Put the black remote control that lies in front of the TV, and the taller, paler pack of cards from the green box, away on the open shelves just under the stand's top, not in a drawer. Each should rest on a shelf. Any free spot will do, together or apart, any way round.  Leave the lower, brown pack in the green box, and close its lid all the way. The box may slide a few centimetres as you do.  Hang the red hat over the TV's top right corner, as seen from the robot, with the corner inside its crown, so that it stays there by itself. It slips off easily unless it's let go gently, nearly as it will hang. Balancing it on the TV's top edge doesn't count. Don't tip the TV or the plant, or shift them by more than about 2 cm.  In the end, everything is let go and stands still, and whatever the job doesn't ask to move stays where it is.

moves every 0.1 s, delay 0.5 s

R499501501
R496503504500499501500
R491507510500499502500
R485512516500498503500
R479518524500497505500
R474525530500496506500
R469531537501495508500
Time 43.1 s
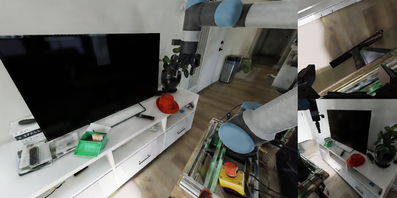C531 R542554397499600500594501533085

R465537542501494509500
R462542547502493510500
R459548552502492511500
R458553555503491512500
R458557557504491513500
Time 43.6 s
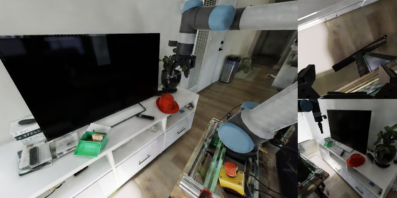C531 R537557403495600500594505535085

R459562558505490514500
R461565557506489515500
R464568556507489515500
R468570554508488515500
R471572551509487516500
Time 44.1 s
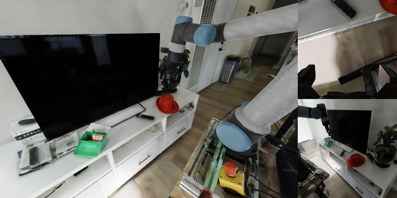C531 R525569417484599502590514542085

R475573547510487516500
R480573542511486516500
R484572536512486515500
R488570530513486515500
R492567524514486515500
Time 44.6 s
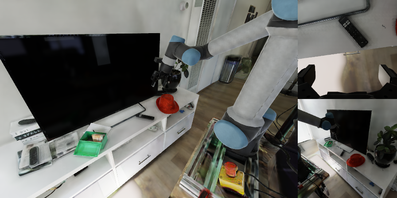C531 R512587435468595506581523554085

R496563518514487514500
R500560512515487514500
R503555506516487513500
R505551500516487512500
R507546495517487512500
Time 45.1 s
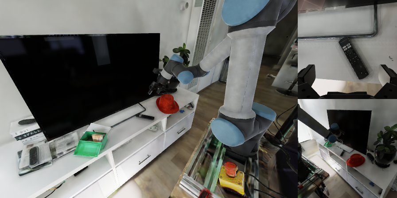C531 R506608449452587512568528568085

R509541490517488511500
R510536486517489510500
R511531482516489509500
R511526480516490508500
R511522478515491508500
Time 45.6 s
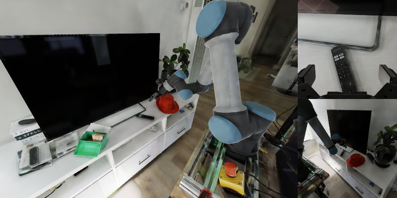C531 R505625453438576518554525581085

R510518478514492507500
R510514478513492506500
R509511479511493505500
R508509481510494504500
R507507483508495504500
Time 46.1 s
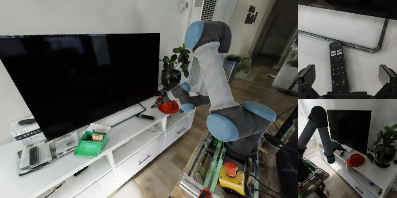C531 R507635450428566523541514590085

R506505485506496503500
R504504488504497502500
R503503492
R502502494
R502502496
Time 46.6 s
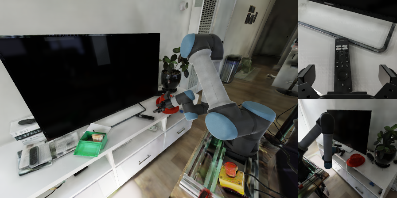C531 R510639444422557525533504594085

R501502497
R501502497
R501501497
R501501498
hold
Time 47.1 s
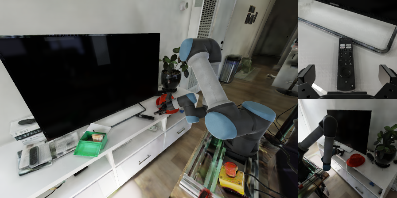C531 R511640442420554526530500595085

hold
hold
hold
hold
R493512504
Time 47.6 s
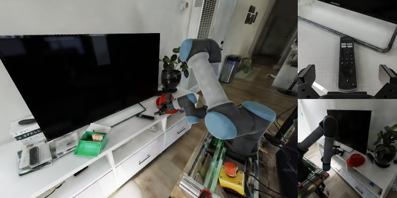C531 R511640441420555525530500595085

R477538510499500497500
R462565514499499495500
R457572514499499494500
R465558511499499496500
R476539506499499497500
R486522503
R493511502
R496505501
R498503501
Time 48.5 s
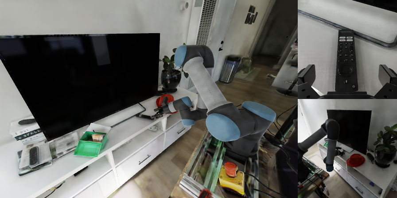C531 R505652444422557524530500595085

R499501500
R499500500
hold
hold
hold
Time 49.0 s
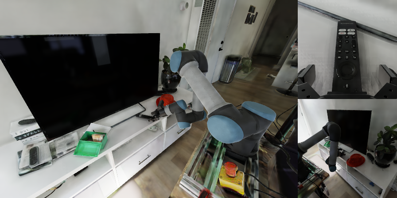C531 R500660445423559523529500596085

R500499500501500500460
R500499500501500500460
R500499500501500500460
hold
R501500500500500500460
R501500500500500500460
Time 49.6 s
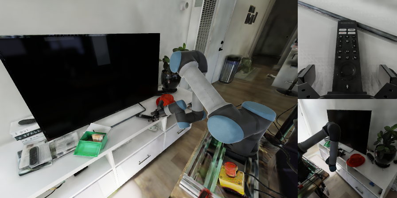C531 R500660445423559523529500596085

R501500500500500500460
R500500500500500500460
R500500500500500500465
R500500500499500500465
R500500500499500500465
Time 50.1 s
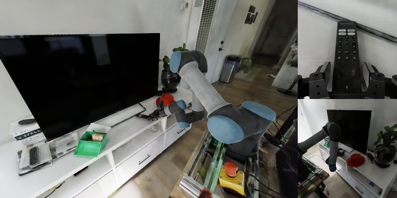C531 R500660445423559524529500596045

hold
hold
hold
hold
hold
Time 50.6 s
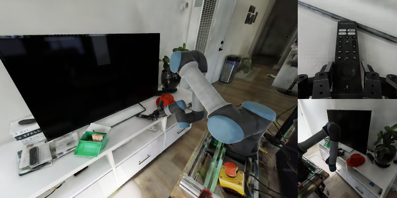C531 R500660445423559524529500596035

hold
R500489500500501500490
R500477499
R501470494500509500490
R501466489500516500490
R501469484500523500490
R501472480501528500490
R501475478501531501490
R501477477501533501490
R501478476501533501490
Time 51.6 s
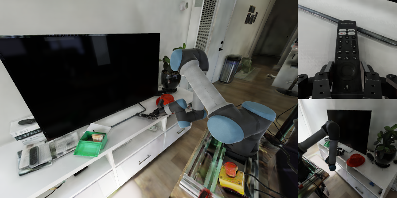C531 R500656444423559525531500595035

R502478476501533501490
R502479476501533501490
R502479475501533501490
R502479475501533501490
R502479475501533501490
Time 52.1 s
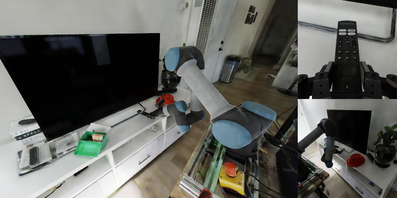C531 R500649438434560545557500582035

R502479475501533501490
R502478475502533501490
R501478474502533501490
R501478474502533501490
R501478474502533501490
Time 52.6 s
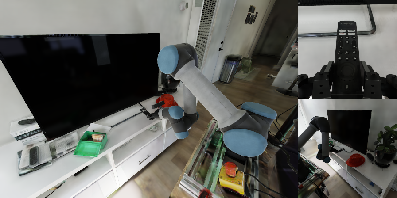C531 R501644431454560565581500558035

R501478474502533501490
R500477474502533501490
R500477474502533500490
R500477474502533500490
R500477474502533500490
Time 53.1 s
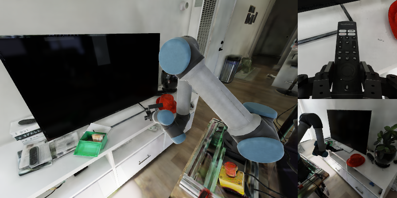C531 R503639423479560577596500527035

R501477473502533500490
R501477473502533501490
R501477473502532501490
R501477474502531501490
R501479477502527501490
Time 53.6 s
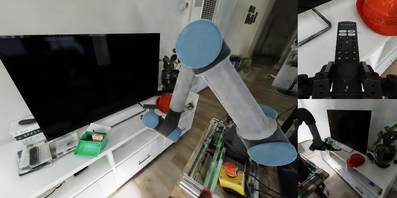C531 R503634416507560580600499492035

R501481480501523500490
R500486486501516500490
R499489491501510500490
R498492495501505501490
R497494497
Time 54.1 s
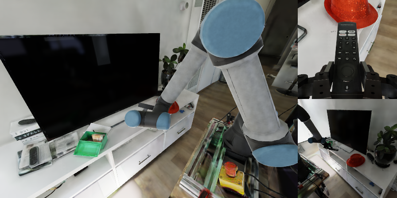C531 R504629408534559573591499459035

R497496499
R497496499
R497497500
R498498500
R498499500
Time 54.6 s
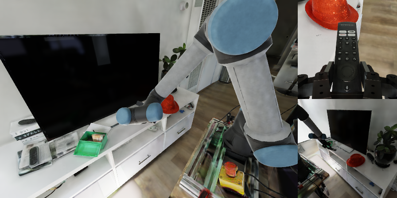C531 R505626404546558567583499445035

hold
hold
hold
hold
hold
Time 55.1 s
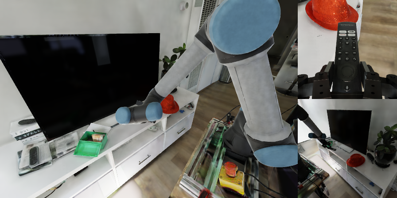C531 R504625404545559567583500444035

R499506500
R495521501
R490545502
R485573503
R484600503
R487624501
R492602500
R499613498499499499490
R507619496
R515628494
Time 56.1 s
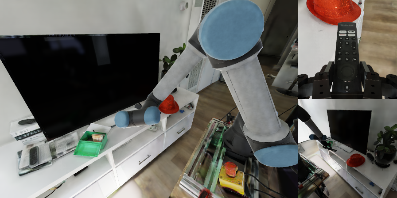C531 R502634404545559567583501444035

R515602494
R520597493
R522584492
R520569493
R516549494
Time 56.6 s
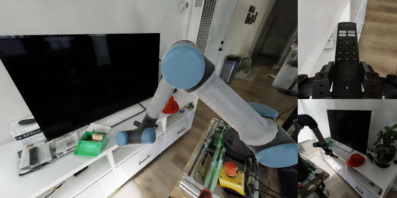C531 R499667404544559567583500445035

R511531496
R508517498
R505510498
R504506499
R503504499
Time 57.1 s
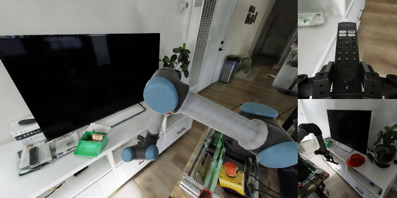C531 R504695402544559567584500445035

R503503499
R502502499
hold
hold
hold
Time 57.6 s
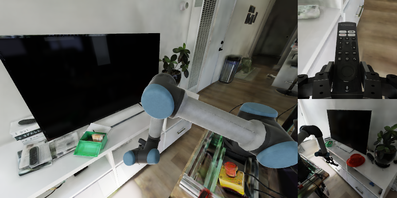C531 R505700402544559567584500445035

hold
R498500503501496500490
R496500506501492500490
R493501511501485500490
R490502514502479500490
R489503517502474500490
R488503519502471500490
R491502516502477499490
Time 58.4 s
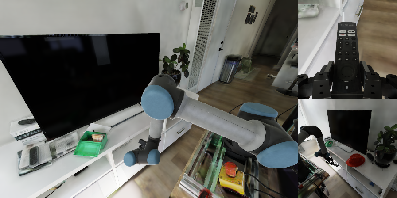C531 R506701402544559568584500446035

R491502517502476499490
R491502518502476499490
R493501515502480499490
R491502516502478500490
R490502517502477500490
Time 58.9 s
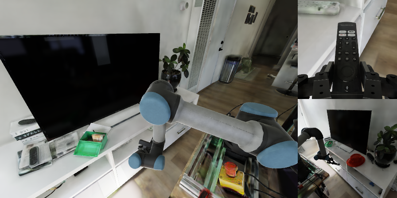C531 R502702406528558576594501465035

R492502514502481500490
R490502515502478500490
R489502517502476500490
R491502514502481500490
R490502516502480500490
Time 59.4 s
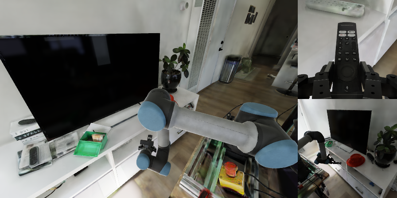C531 R499703410509557582599500488035

R489503516502479500490
R491502514501483500490
R490502515501483500490
R490503516500483499490
R492502513500487499490
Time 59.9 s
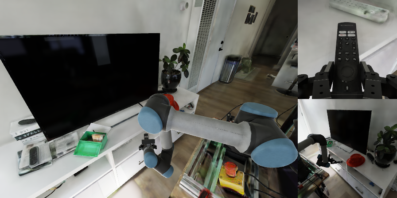C531 R496704414490556582599500511035

R491503514500486499490
R491503515499487499490
R491503515499487500490
R491503515499488500490
R491503515499488500490
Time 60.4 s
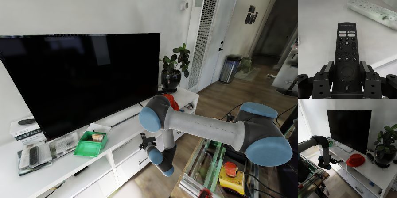C531 R493705418475556579595500530035

R491503514499489500490
R492503513499490499490
R494502510500492499490
R495501510500493499490
R495501509500494500490
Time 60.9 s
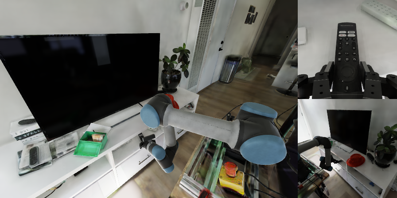C531 R490706422465557574590500543035

R495501509499494500490
R495501509499494500490
R496501509499494500490
R496501508500495500490
R497501507500496500490
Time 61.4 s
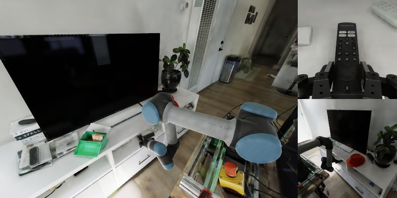C531 R488707425458558570586499552035

R497501507500497500490
R497501506500497500490
R498501506
R498501505
R499501504
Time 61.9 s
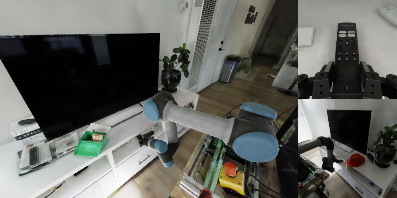C531 R486708428454559567582500557035

R499502504
R499502504
R499502504500499500490
R499502504
R499502504
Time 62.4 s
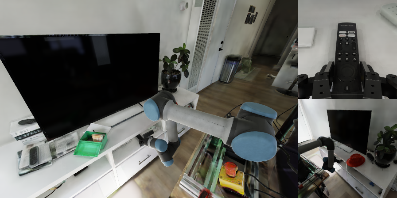C531 R485708429452559565581500559035

R499503504
R499503504
R499503504
R499503504
R500503503
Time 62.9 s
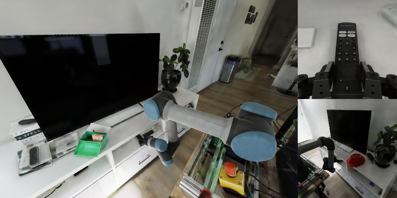C531 R484709430451559565580500560035

R500502503
R501502502
R501502501
R502502501
R502502501
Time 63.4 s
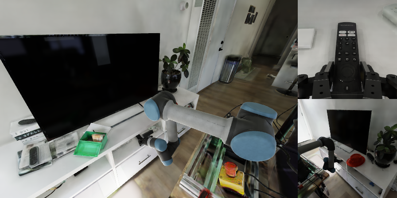C531 R484709430451558565580500560035

R502502501
R502502501
R502502501500500499529
R502502501500500499529
R502502501500500499529
R502502501500500499529
R502502501499500499523
R501501501500500500508
hold
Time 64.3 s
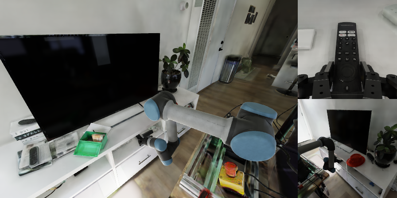C531 R484709431451558565580500560035

hold
hold
hold
hold
hold
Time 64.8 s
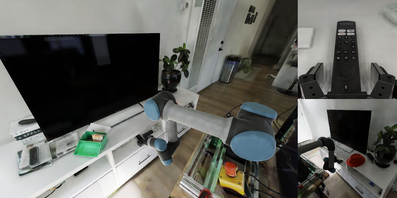C531 R484710431451559565580500560064

hold
R506493492
R512486484
R523473469
R531461458
R532448449500498500500
R531438443500496500500
R522448455500497500500
R506441458501492501500
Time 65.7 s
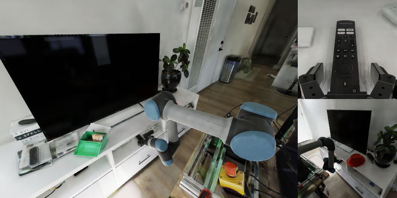C531 R485709429451558565580500560064

R491436460501487501500
R475428461502482502500
R463423460502479502500
R468439469502483502500
R458442470502482503500
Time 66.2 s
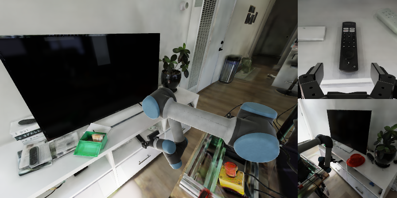C531 R494695415450559563578500562064

R451445470502481503500
R439444470502479503500
R449456476502483503500
R444456475502483503500
R439455475502482503500
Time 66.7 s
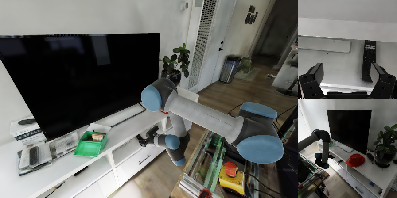C531 R488676404439557555567500574064

R431451473502480504500
R443460478501484503500
R440458476501483503500
R437455475501482503500
R431452473502480504500
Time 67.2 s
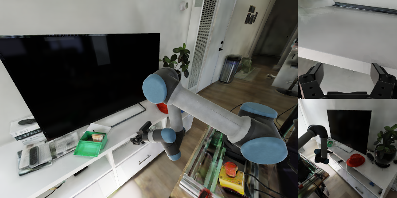C531 R472662396428554544552500585064

R445461478502484503500
R443459478502484503500
R450463480501486503500
R453466481501487503500
R465473486501490502500
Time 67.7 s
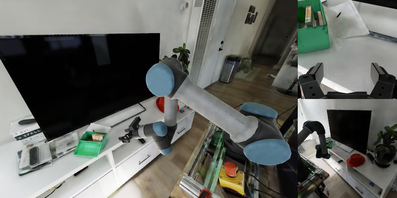C531 R454650389419551530535501594064

R477481490501493502500
R486487494501496501500
R493492497
R496494498
R497495499
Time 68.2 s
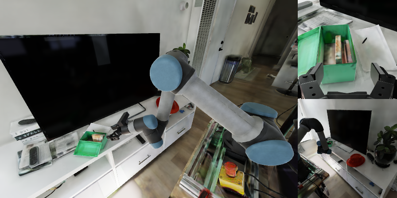C531 R438639383414548517520500598064

R498496499
R499497499
hold
hold
hold
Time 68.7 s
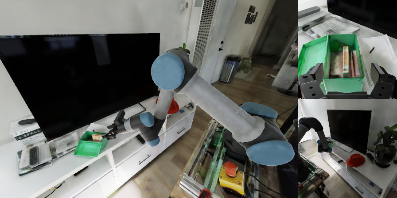C531 R434636382413547514516500599064

hold
hold
hold
hold
hold
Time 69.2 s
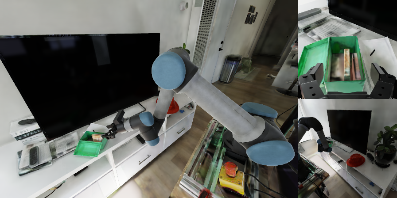C531 R433635381413547514515499599064

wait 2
R495504501499500500487
R490507502499500500487
R485510502499500500487
R486510502
R485511502500500500485
R485511502500500499486
R484511502500500499486
R484511501500500499486
R485510501
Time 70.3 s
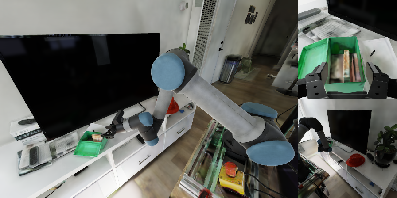C531 R431636382413547514515500599052

R488509501
R489508501500500500494
R490508501500500500494
R491508500500500500494
R491508500
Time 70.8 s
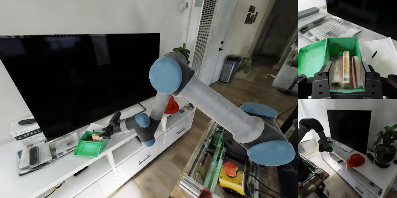C531 R427639382413547514516500599037

R492507500
R493507500
R493507500
R494507500
R494507500
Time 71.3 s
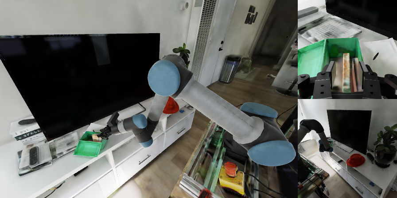C531 R424640383413547514516500599031

R495506500
R495506500
R496505500
R496505500
R496505500
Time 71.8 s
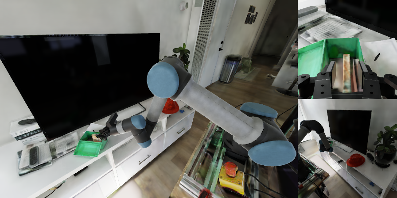C531 R422642383413547514516500599031

R496505500
R496506500
R496506500
R496506500
R496505500
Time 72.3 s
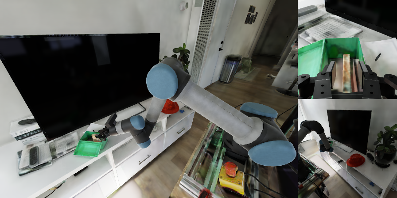C531 R421643383413547514516500599031

R496505500
R496505500
R497505499
R498504499
R499503499
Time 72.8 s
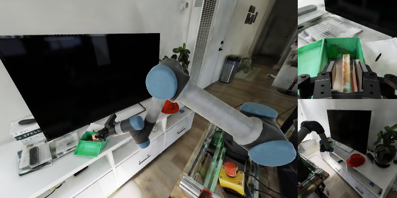C531 R420644383413547514516500599031

R499503499
R499503499
R499502499
hold
hold
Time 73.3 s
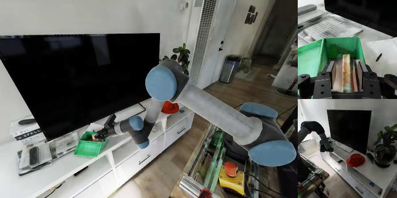C531 R419645383413547514516500599031

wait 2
R500500501500500500469
R500500501500500500469
R500500501500500500469
hold
R500500501500500500483
R500500500500500500488
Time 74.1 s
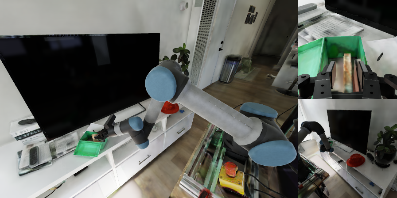C531 R419645383413547514516500599031

R500500500500500500488
R500500500500500500488
hold
hold
hold
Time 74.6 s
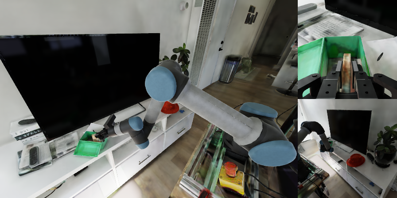C531 R419645383413547514516500599012

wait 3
R500491500
R500482500
R498467501
R497453501
R497442498500501500490
R497435494500502500490
R504435477500508501490
R511437460500514501490
R519440444500519501490
R524441433500522501490
R521455446500518500490
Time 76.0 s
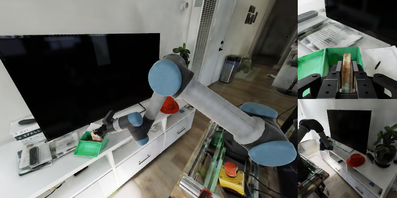C531 R418636383413548514516500599012

R522455443500519500490
R524454440501520500490
R525452435501521501490
R527449431501523501490
R522459446501517501490
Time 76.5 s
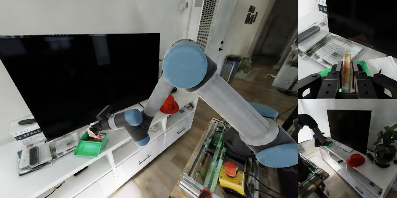C531 R421619372416548526530500595012

R518464454500515501490
R515468461500512501490
R511476472500509501490
R507481481500506501490
R504487489500503501490
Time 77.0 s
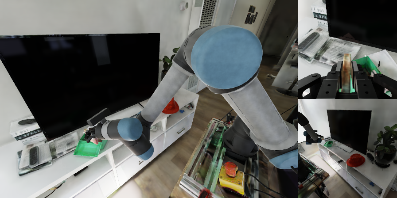C531 R428607354424548543549499587012

R502490494
R501492497
R500493498
R500494498
R500496499
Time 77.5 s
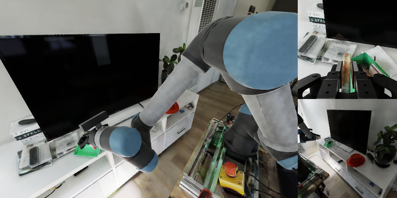C531 R432600343430548552559499581012

R500498499
hold
hold
hold
hold
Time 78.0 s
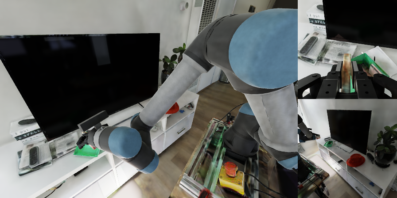C531 R432598342430548553560500580012

R497506500
R489522498500501500490
R479547496
R469578493500502500490
R464610490500503500490
R464638488500504500490
R474615490500503499490
R481629490500503499490
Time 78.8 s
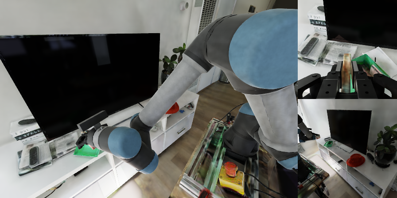C531 R431598342429547553560500580012

R490639491500503499490
R496612493
R503621494500503500490
R511619495
R515614496
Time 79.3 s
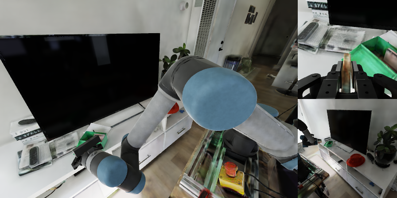C531 R421628339431547555562500578012

R516595497500502499490
R513567498
R510542499
R507525500
R505514500
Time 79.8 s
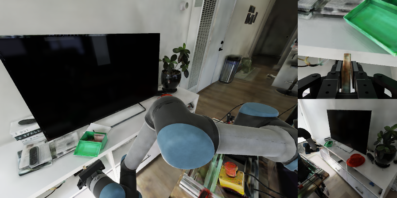C531 R419663337432547557564501577012

R504509501
R503507500
R502505500
R502504500
R501502500
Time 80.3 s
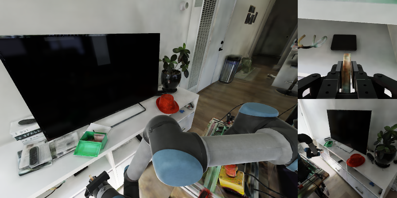C531 R422681336433547558565500576012

hold
hold
hold
hold
R493502504
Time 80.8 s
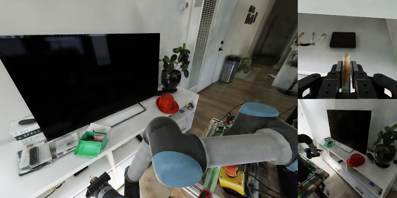C531 R423683336434547558566500575012

R478511514
R458522529
R441531546
R432536559
R434535563
R447528555
R464519540
R479512525
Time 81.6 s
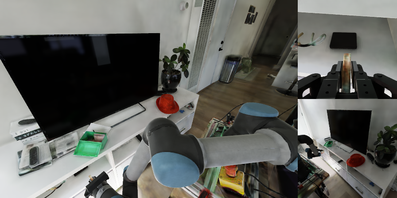C531 R419685339433547558566500576012

R489507514
R495504507
R498502504
R499501503
R500501502
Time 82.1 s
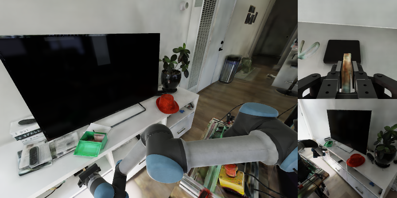C531 R401694354433547558566500575012

hold
hold
hold
hold
R500500500500500500540
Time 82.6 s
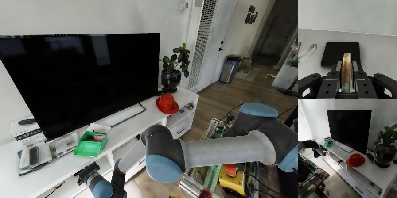C531 R399695357433547558566500576012

R500500500500500500540
R500500500500500500540
R500500500500500500540
R500500500500500500540
R500500500500500500526
R500500500500500500512
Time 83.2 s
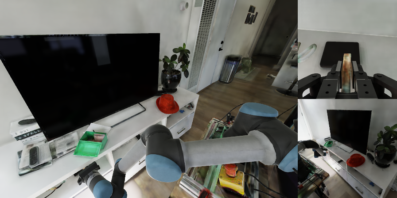C531 R399696357434547558566500576012

R500500500500500500512
hold
hold
hold
hold
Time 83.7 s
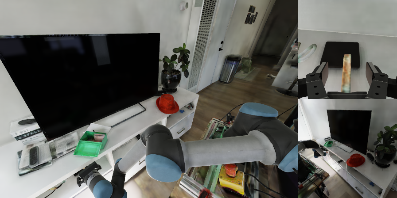C531 R399696357434547558566500576057

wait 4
R504497496
R508495492
R512492489
R512489488
R520479477503499496500
R528470467506498492500
R534461458509497486500
R537454453512496481500
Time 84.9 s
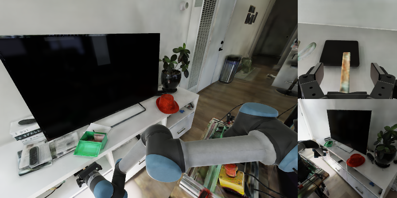C531 R400696357434548558566500576064

R533453458513495477500
R528454464514495475500
R519457476515494474500
R511460485515494473500
R505462492516494473500
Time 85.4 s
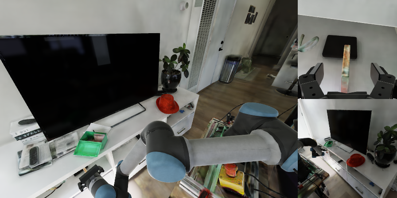C531 R408691349436550559564492576064

R502464497516494473500
R500465499516494473500
R499465500515494473500
R499465500515495473500
R498464500515495473500
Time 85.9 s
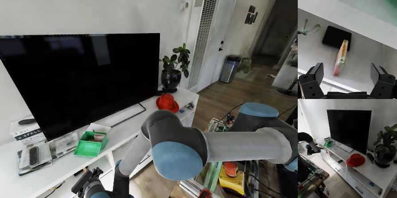C531 R415680340447556563554465576064

R497463503515495473500
R496463506515494473500
R493463515515494474500
R491464522515494474500
R490465529515494474500
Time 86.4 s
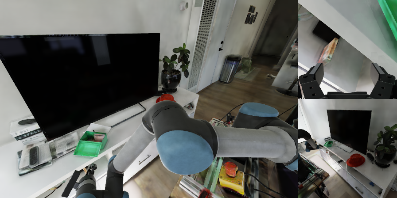C531 R416671340460559570536440571064

R489466534515495475500
R489469532513495478500
R490473529511496482500
R492479520507497488500
R494484513504498493500
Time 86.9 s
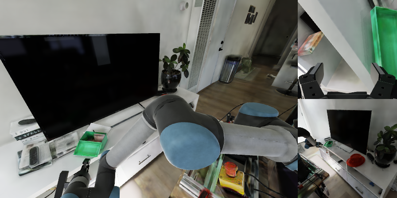C531 R416663344473557577512422562064

R495488507502499497500
R496490504
R496491502
R496491501
R497492500
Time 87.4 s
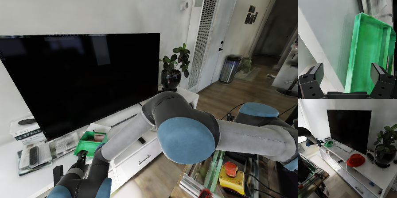C531 R414656352481553583491415552064

R498494500
R499496500
hold
hold
hold
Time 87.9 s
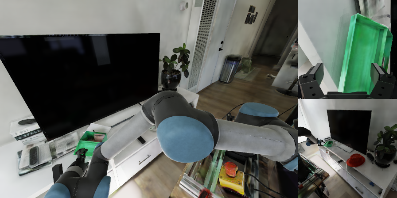C531 R413655354482552584488415551064

R501502500
R501502500
R501502500
R501502500
R501502500
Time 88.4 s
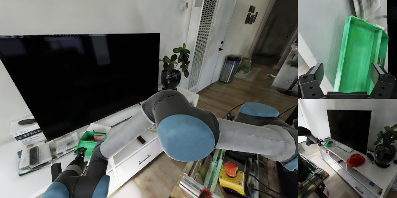C531 R412653354482552584489414551064

R501502500
R501502500
R501502500
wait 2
R499502504
R498502509
R497502513
R496503516
R496503517
R496503518
R496502518
R495502518
R496502513
R497502509
R498495502
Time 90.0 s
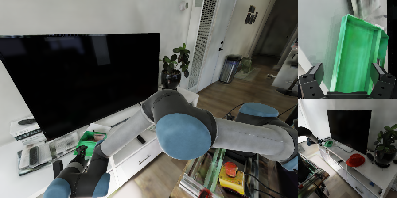C531 R412653357482552584489414551064

R498489497
R498483493
R498477491
R498473491
R498470491
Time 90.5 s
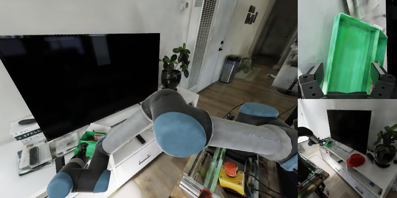C531 R411654362482552584489414551064

R498469493
R498468495
R499467497
R499467499
R499467502
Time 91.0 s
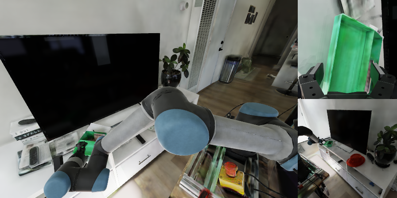C531 R411650361482552584489415551064

R500468504
R500469507
R500469509
R500470512
R501471514
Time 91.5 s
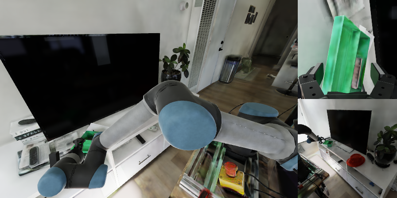C531 R410642360482552584489415551064

R501473516
R501474518
R501477519
R501479520
R501483517
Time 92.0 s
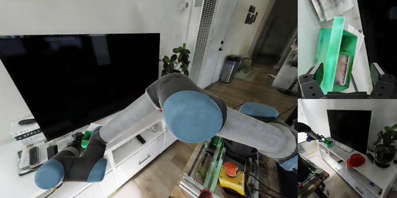C531 R411634362482552584489414551064

R501485518
R501487519
R501489517
R501490519
R501492520
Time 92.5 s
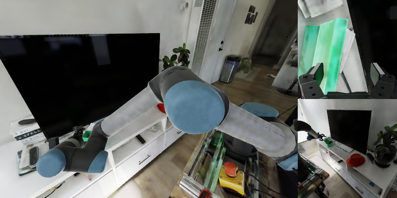C531 R411627367482552584489414551064

R501493517
R501495519
R501496520
R501497517
R501499519
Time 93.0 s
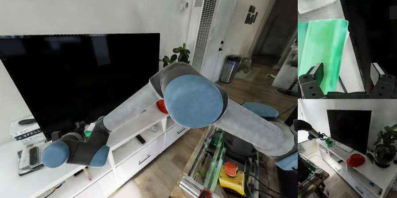C531 R412625372482552584489414551064

R501501519
R501501517
R501504517
R501506517
R501508516
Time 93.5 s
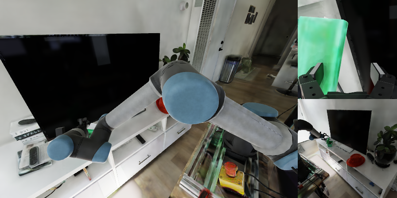C531 R412624378482552584489414551064

R502510515
R502511513
R502512512
R502512511
R501512509
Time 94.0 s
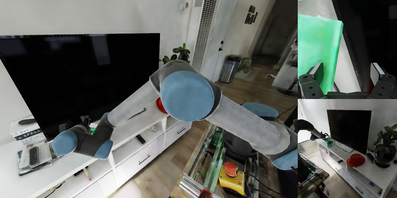C531 R413625383482552584489414551064

R501512508
R501511507
R501511506
R501510506
R501509505
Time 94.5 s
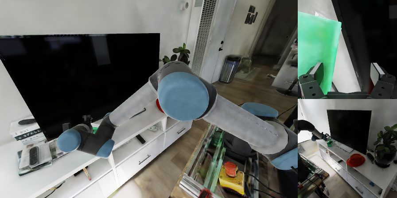C531 R413627387482552584489414551064

R500508504
R500507504
R500507503
R500506503
R500506503
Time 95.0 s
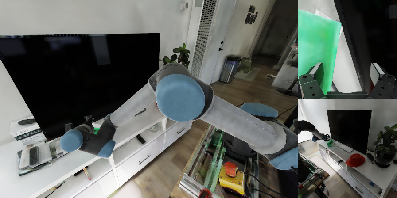C531 R413630389482552584489414551064

R500506503
R500505502
R500505502
R500505502
R499505502
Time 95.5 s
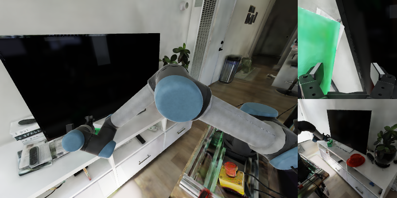C531 R413631390482552584489414551064

R499506502
R499506502
R499505503
R499504502
R499503502
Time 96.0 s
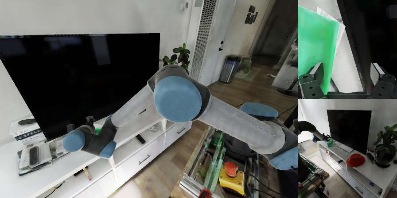C531 R414632391482552584489414551064

R499502501
R499502501
hold
R499502500
R500502500
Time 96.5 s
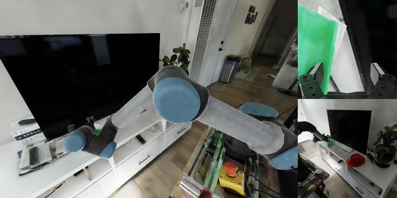C531 R414634392482552584489414551064

R500503500
R500503500
R500503500
R500503500
R500503500
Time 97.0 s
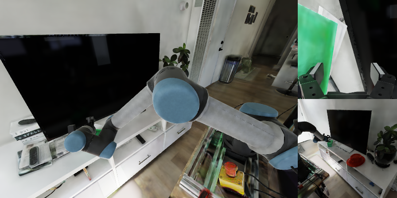C531 R414634392482552584489414551064

R500504500
R500504500
R501504500
R500500500
hold
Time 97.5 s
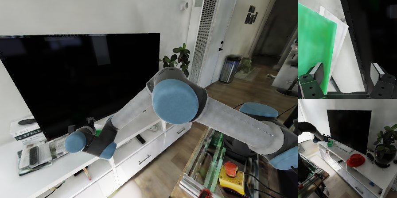C531 R413635392482552584489414551064

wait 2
R504488501499501500500
R507476501497501500500
R523465505490504500500
R538456508484507500500
R553452512477510501500
R564450513473512501500
R571449514471513501495
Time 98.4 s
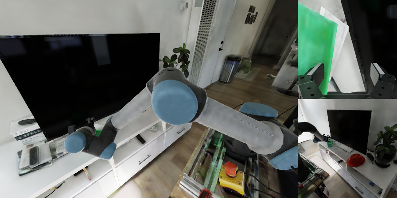C531 R413635392482552584489415551064

R557461510477510501495
R558461510476510501495
R560460511476510501490
R565457512473511500500
R570453513471513500500
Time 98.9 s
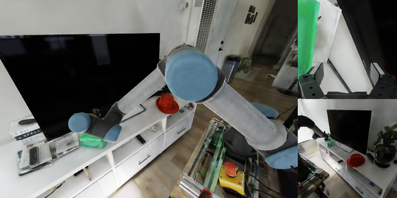C531 R424624395487566574493425566064

R573451513469513500500
R557461510476511501500
R558461510476511501500
R559460510476511501500
R563458511474511501500
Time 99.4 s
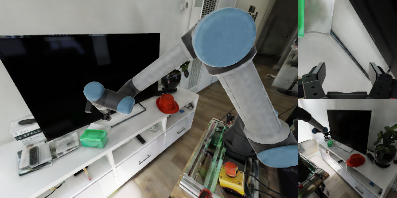C531 R442612399495583555502445583057

R567455511472512501500
R560459510475511501500
R553464508478509501500
R537474505485507500500
R524483503491504500500
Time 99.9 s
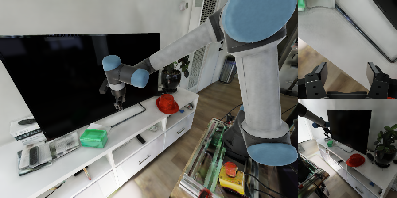C531 R461600403500595531513470594054

R514490501495502500500
R508494500
R505497499
R503498499
R502498499
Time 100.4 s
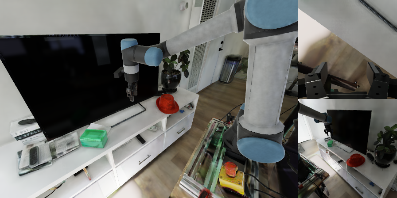C531 R477590406501600507523493597054

R501499499
hold
hold
hold
hold
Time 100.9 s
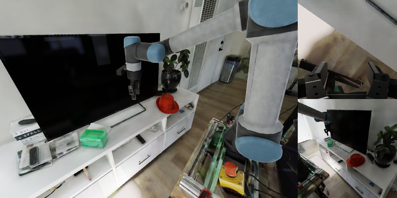C531 R479588406501600503524496597054

hold
R500502504500501501500
R502508516498504502500
R507516535495508503500
R513527559492513505500
R522538582489517508500
R533547604487522511500
R529539586489518509500
R541544599488521511500
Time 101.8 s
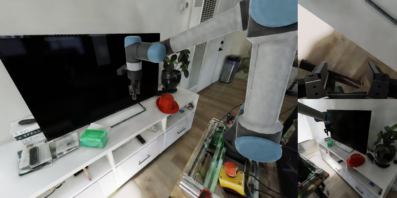C531 R480588407501600503525497597054

R555548610488524514500
R547540590490520512500
R563544603490524515500
R580547611490527518500
R567538589492522515500
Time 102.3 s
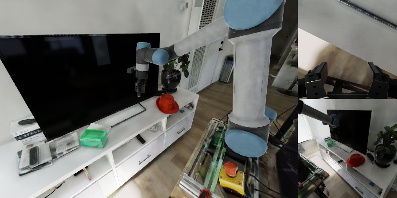C531 R486598431492599493541509591054

R585541598493525518500
R565531570495518513500
R583534578496522516500
R600536583497525518500
R584529566498521515500
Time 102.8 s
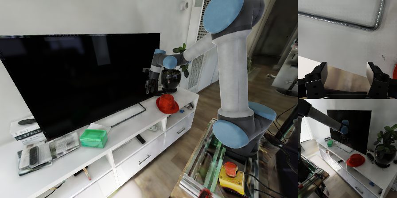C531 R502610461475596487558526577054

R597530568499523517500
R604529564501523517500
R584523549501518514500
R588523545502519514500
R585520538502518513500
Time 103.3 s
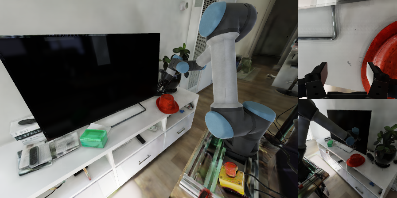C531 R526620486457590490569540560054

R579518533502517512500
R565515525502513509500
R544511516502509506500
R527508509501505504500
R514505504500503502500
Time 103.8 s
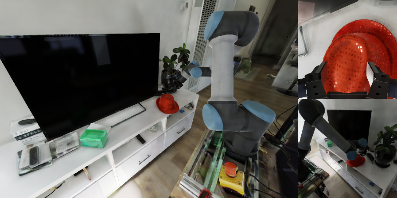C531 R554627504442581501573551545054

R507504501
R503503500
R502503500
R501503500
R500502500
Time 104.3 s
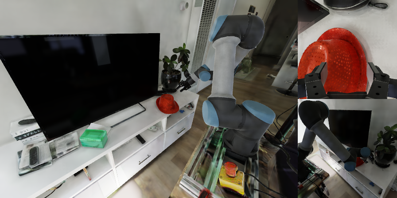C531 R571630511436576511573557537054

hold
hold
hold
hold
hold
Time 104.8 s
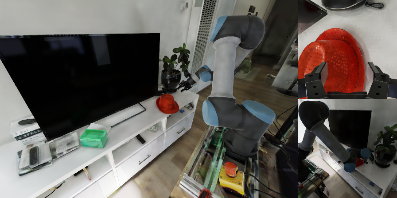C531 R572631512435576511573557536054

R496513504501498505500
R487542511502494515500
R480571516504491525500
R480578517504491527500
R485563513504494522500
R491542508503496515500
R496523504502498508500
R498511502501499504500
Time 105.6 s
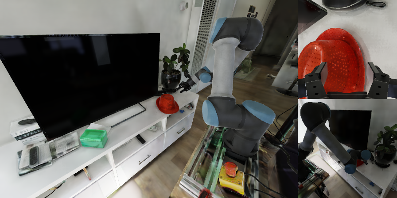C531 R571635512432572510570561538054

R500505501
R500502501
hold
hold
hold
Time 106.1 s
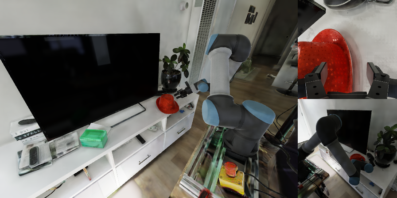C531 R566652516418557507554572544054

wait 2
R497502500500500500483
R494505500500500500483
R493506500500500500483
R491507500
R490507501500500500491
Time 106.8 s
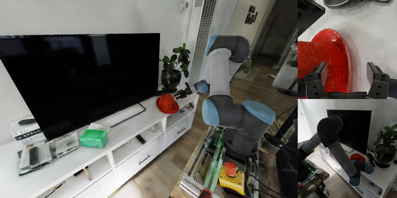C531 R566653516417556507553573544054

R490508501500500500494
R492506501500500500494
R491506500500500500490
R491505500500500500495
R491505500
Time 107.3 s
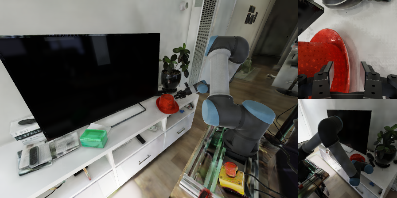C531 R565654516417556507553573544037

R492504500
R492503500500500500494
R492503500500500500494
R492502500500500500494
R493502501
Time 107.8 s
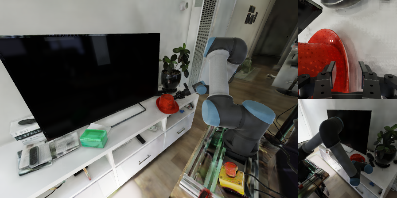C531 R563656517417556507553573544029

R493502501500500500493
R494502500500499500494
R494502500501499500494
R494502500
R494502500
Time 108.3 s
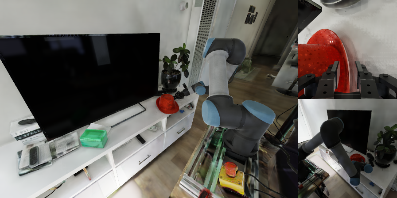C531 R561657517417556508553573543021

R494502500
R494502500
R494502500
R494502500
R494502500
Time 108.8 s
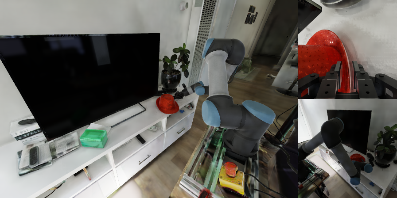C531 R560657517417556507553573544015

R494502500
R494502500
R495502500500500500485
R496501500500500500485
R497501500500500500485
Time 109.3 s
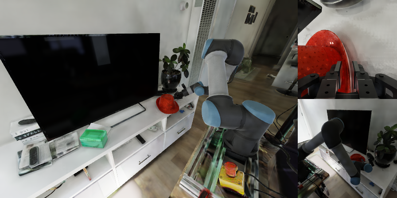C531 R559658517417556507553572544015

R498501500
R498501499
R498501499
hold
hold
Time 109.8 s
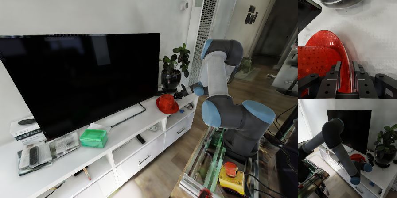C531 R558658517417556507553572544010

hold
hold
hold
hold
hold
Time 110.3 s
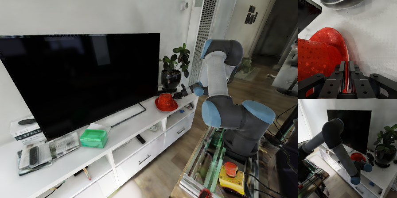C531 R557658517417556508553572544005

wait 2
R501490499
R501479498499501500496
R507467494495504498496
R513457491492507496496
R521448486487512493496
R527442481484516491496
R531438478482519489496
R534435476481522489496
R535433475482524489496
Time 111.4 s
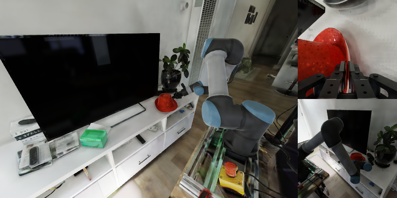C531 R557655516418556507554573542004

R535432475482525489496
R534431475484526490496
R533430475485527491496
R531429476486529492496
R530429476487530493496
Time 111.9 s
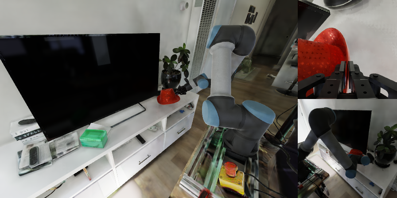C531 R565640510425565509565573520004

R527429477488531495496
R525430478489531496496
R521431479491532497496
R518432479492532498496
R514433480493532499496
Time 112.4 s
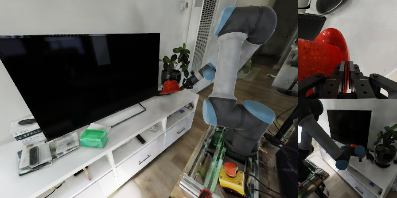C531 R574620502435575516574566488004

R511434481494532500496
R507436483494533501496
R504437485495533503496
R500440487496533504496
R496441488498533505496
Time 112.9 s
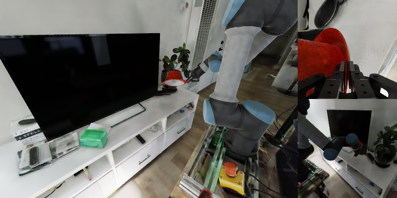C531 R581600495445580526568560457004

R491443491499532507496
R488445493500532508496
R483447496500532509496
R480449498501532510496
R476450501501531511496
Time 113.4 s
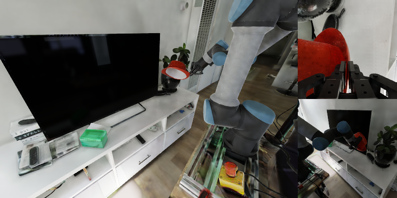C531 R583582490455581537548557433004

R473451503502531512496
R470452506503530514496
R467453509504530515496
R463454513505529516496
R461454516505528517496
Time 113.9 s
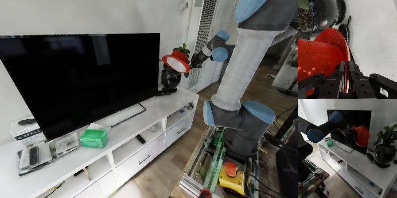C531 R579567489463579549519558421004

R457455519505528518496
R455456522505527518496
R460463520505523516496
R466469518505518514496
R472474515504514511496
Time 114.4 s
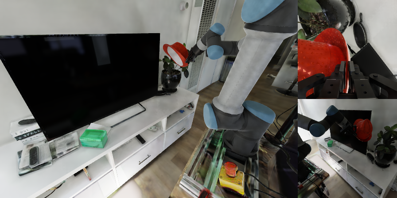C531 R570555490470574561485559421004

R477478513504512510496
R479480512503510509496
R482482511503509508496
R484483511503508507496
R485484510503507506496
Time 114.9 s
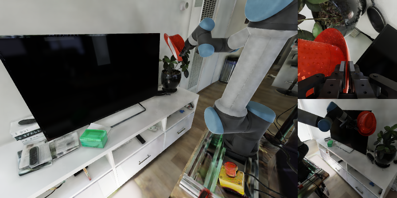C531 R558545496476567570456557431004

R486485509503506506496
R487486509503506505496
R488487508503505505496
R489487507502505504496
R490488507502504504496
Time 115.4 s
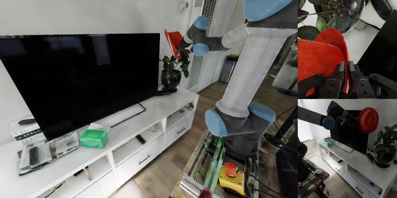C531 R551541499478563574444554437004

R491488506502504504496
R492489506502503504496
R493489505502503503496
R494490504502503503496
R495490504502502502496
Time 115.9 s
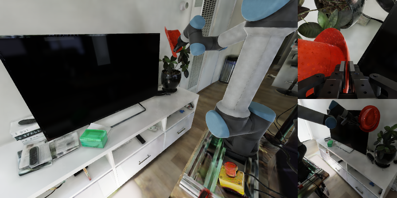C531 R548539501479561577438552442004

R495491504502502502496
R495491504502502502496
R496491504502502502496
R496491503502502502496
R496492503502502502496
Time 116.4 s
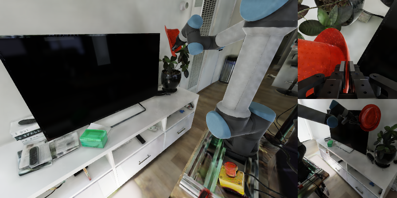C531 R545537503480560578434550444004

R497492503
R497492503
R497492503501501502496
R497492503
R496492503501502502496
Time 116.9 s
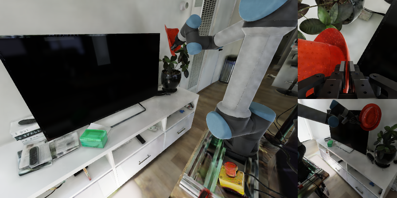C531 R544537504481559578432549446004

R496492503
R496492503502502502496
R497492502
R497493502
R498493502
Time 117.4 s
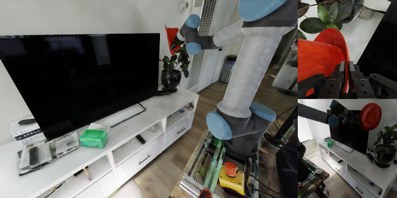C531 R543536504481558579431549447004

R499493501
R499494501
R500494501
R500494501
R500495501
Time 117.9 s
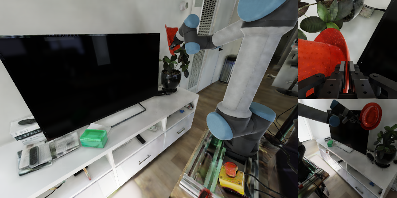C531 R542535505481558579429548448004

R500496500
R500498500
hold
hold
hold
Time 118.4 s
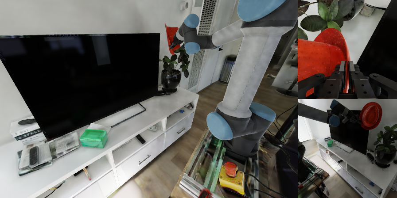C531 R542534505481557580429548449004

R496503502499497500496
R485511510499488498496
R471521518500476497496
R461529525501466496496
R457532527503462496496
R463528523504467497496
R475521516503476498496
R485514510502485499496
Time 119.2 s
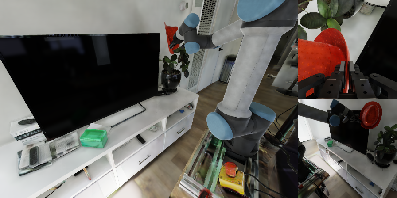C531 R540534506479557580431548447004

R493509506501492499496
R497506503500496500496
R499505502
R500504502
R500504502
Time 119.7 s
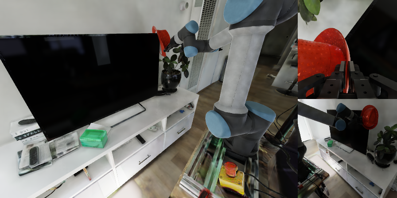C531 R529541512456556570453552429004

R500503501
hold
hold
hold
R500500499
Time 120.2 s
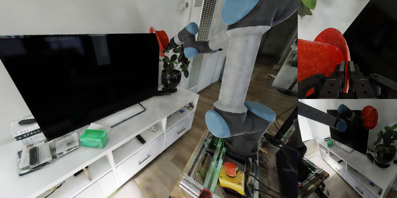C531 R528543513452555568457553427004

R500501499
R500502499
R500503499
R500504499
R499505499
R499506499
R499506498
R499506498
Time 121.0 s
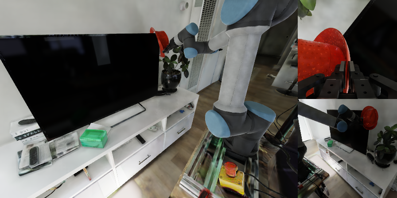C531 R528543514452555568457553427004

R499506498
R499506498
R498506498
R498507498
R498507498
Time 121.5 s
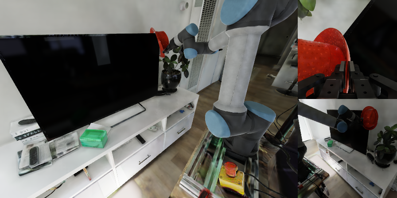C531 R528544514452555568457553427004

R498507498
R499508498
R499508498
R500500500500500500496
R500500500
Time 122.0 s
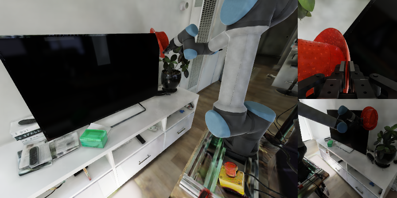C531 R528545513452555568457553427004

hold
hold
R500500500500500500534
R500500500500500500534
R500500500500500500534
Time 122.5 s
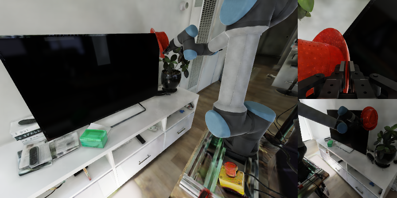C531 R528545513452555569457553427004

R500500500500500500534
R500500500500500500522
R500500500500500500506
hold
hold
hold
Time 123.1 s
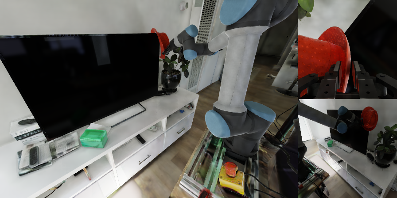C531 R528545513452555569457553427024

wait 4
R504495494
R508490488
R515483478
R521477470
R526473462500500500532
R529469457500500500532
R527472460500500500540
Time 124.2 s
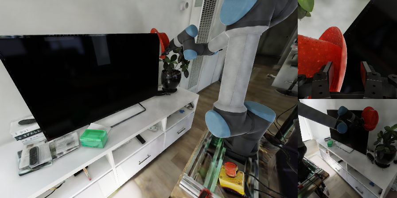C531 R528545513452555569457553427038

R524475464500500500540
R517483474500500500533
R511489482500500500518
R506494489500500500508
R503498494499500500507
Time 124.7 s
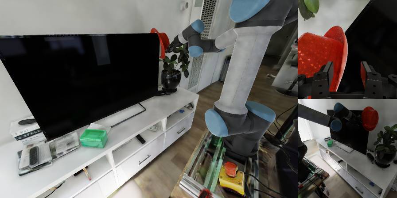C531 R534538505452555569457553427045

R501499496
R501500497
R500500498
hold
hold
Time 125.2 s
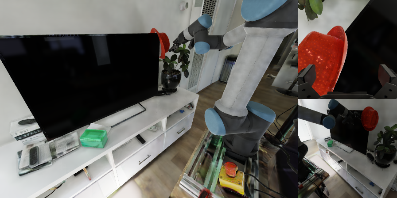C531 R539533498453555569456554428085

hold
hold
hold
hold
hold
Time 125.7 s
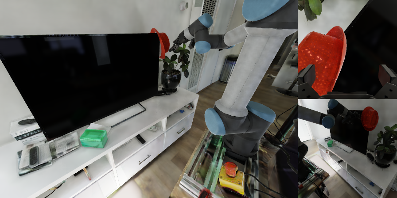C531 R539532497453555568456553427085

hold
hold
hold
hold
hold
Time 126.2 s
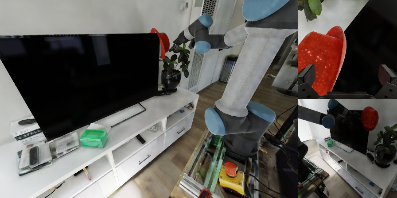C531 R539533497452555568456553427085

hold
hold
hold
hold
hold
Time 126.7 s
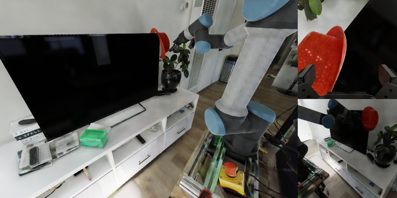C531 R539532497452555569456553427085

done
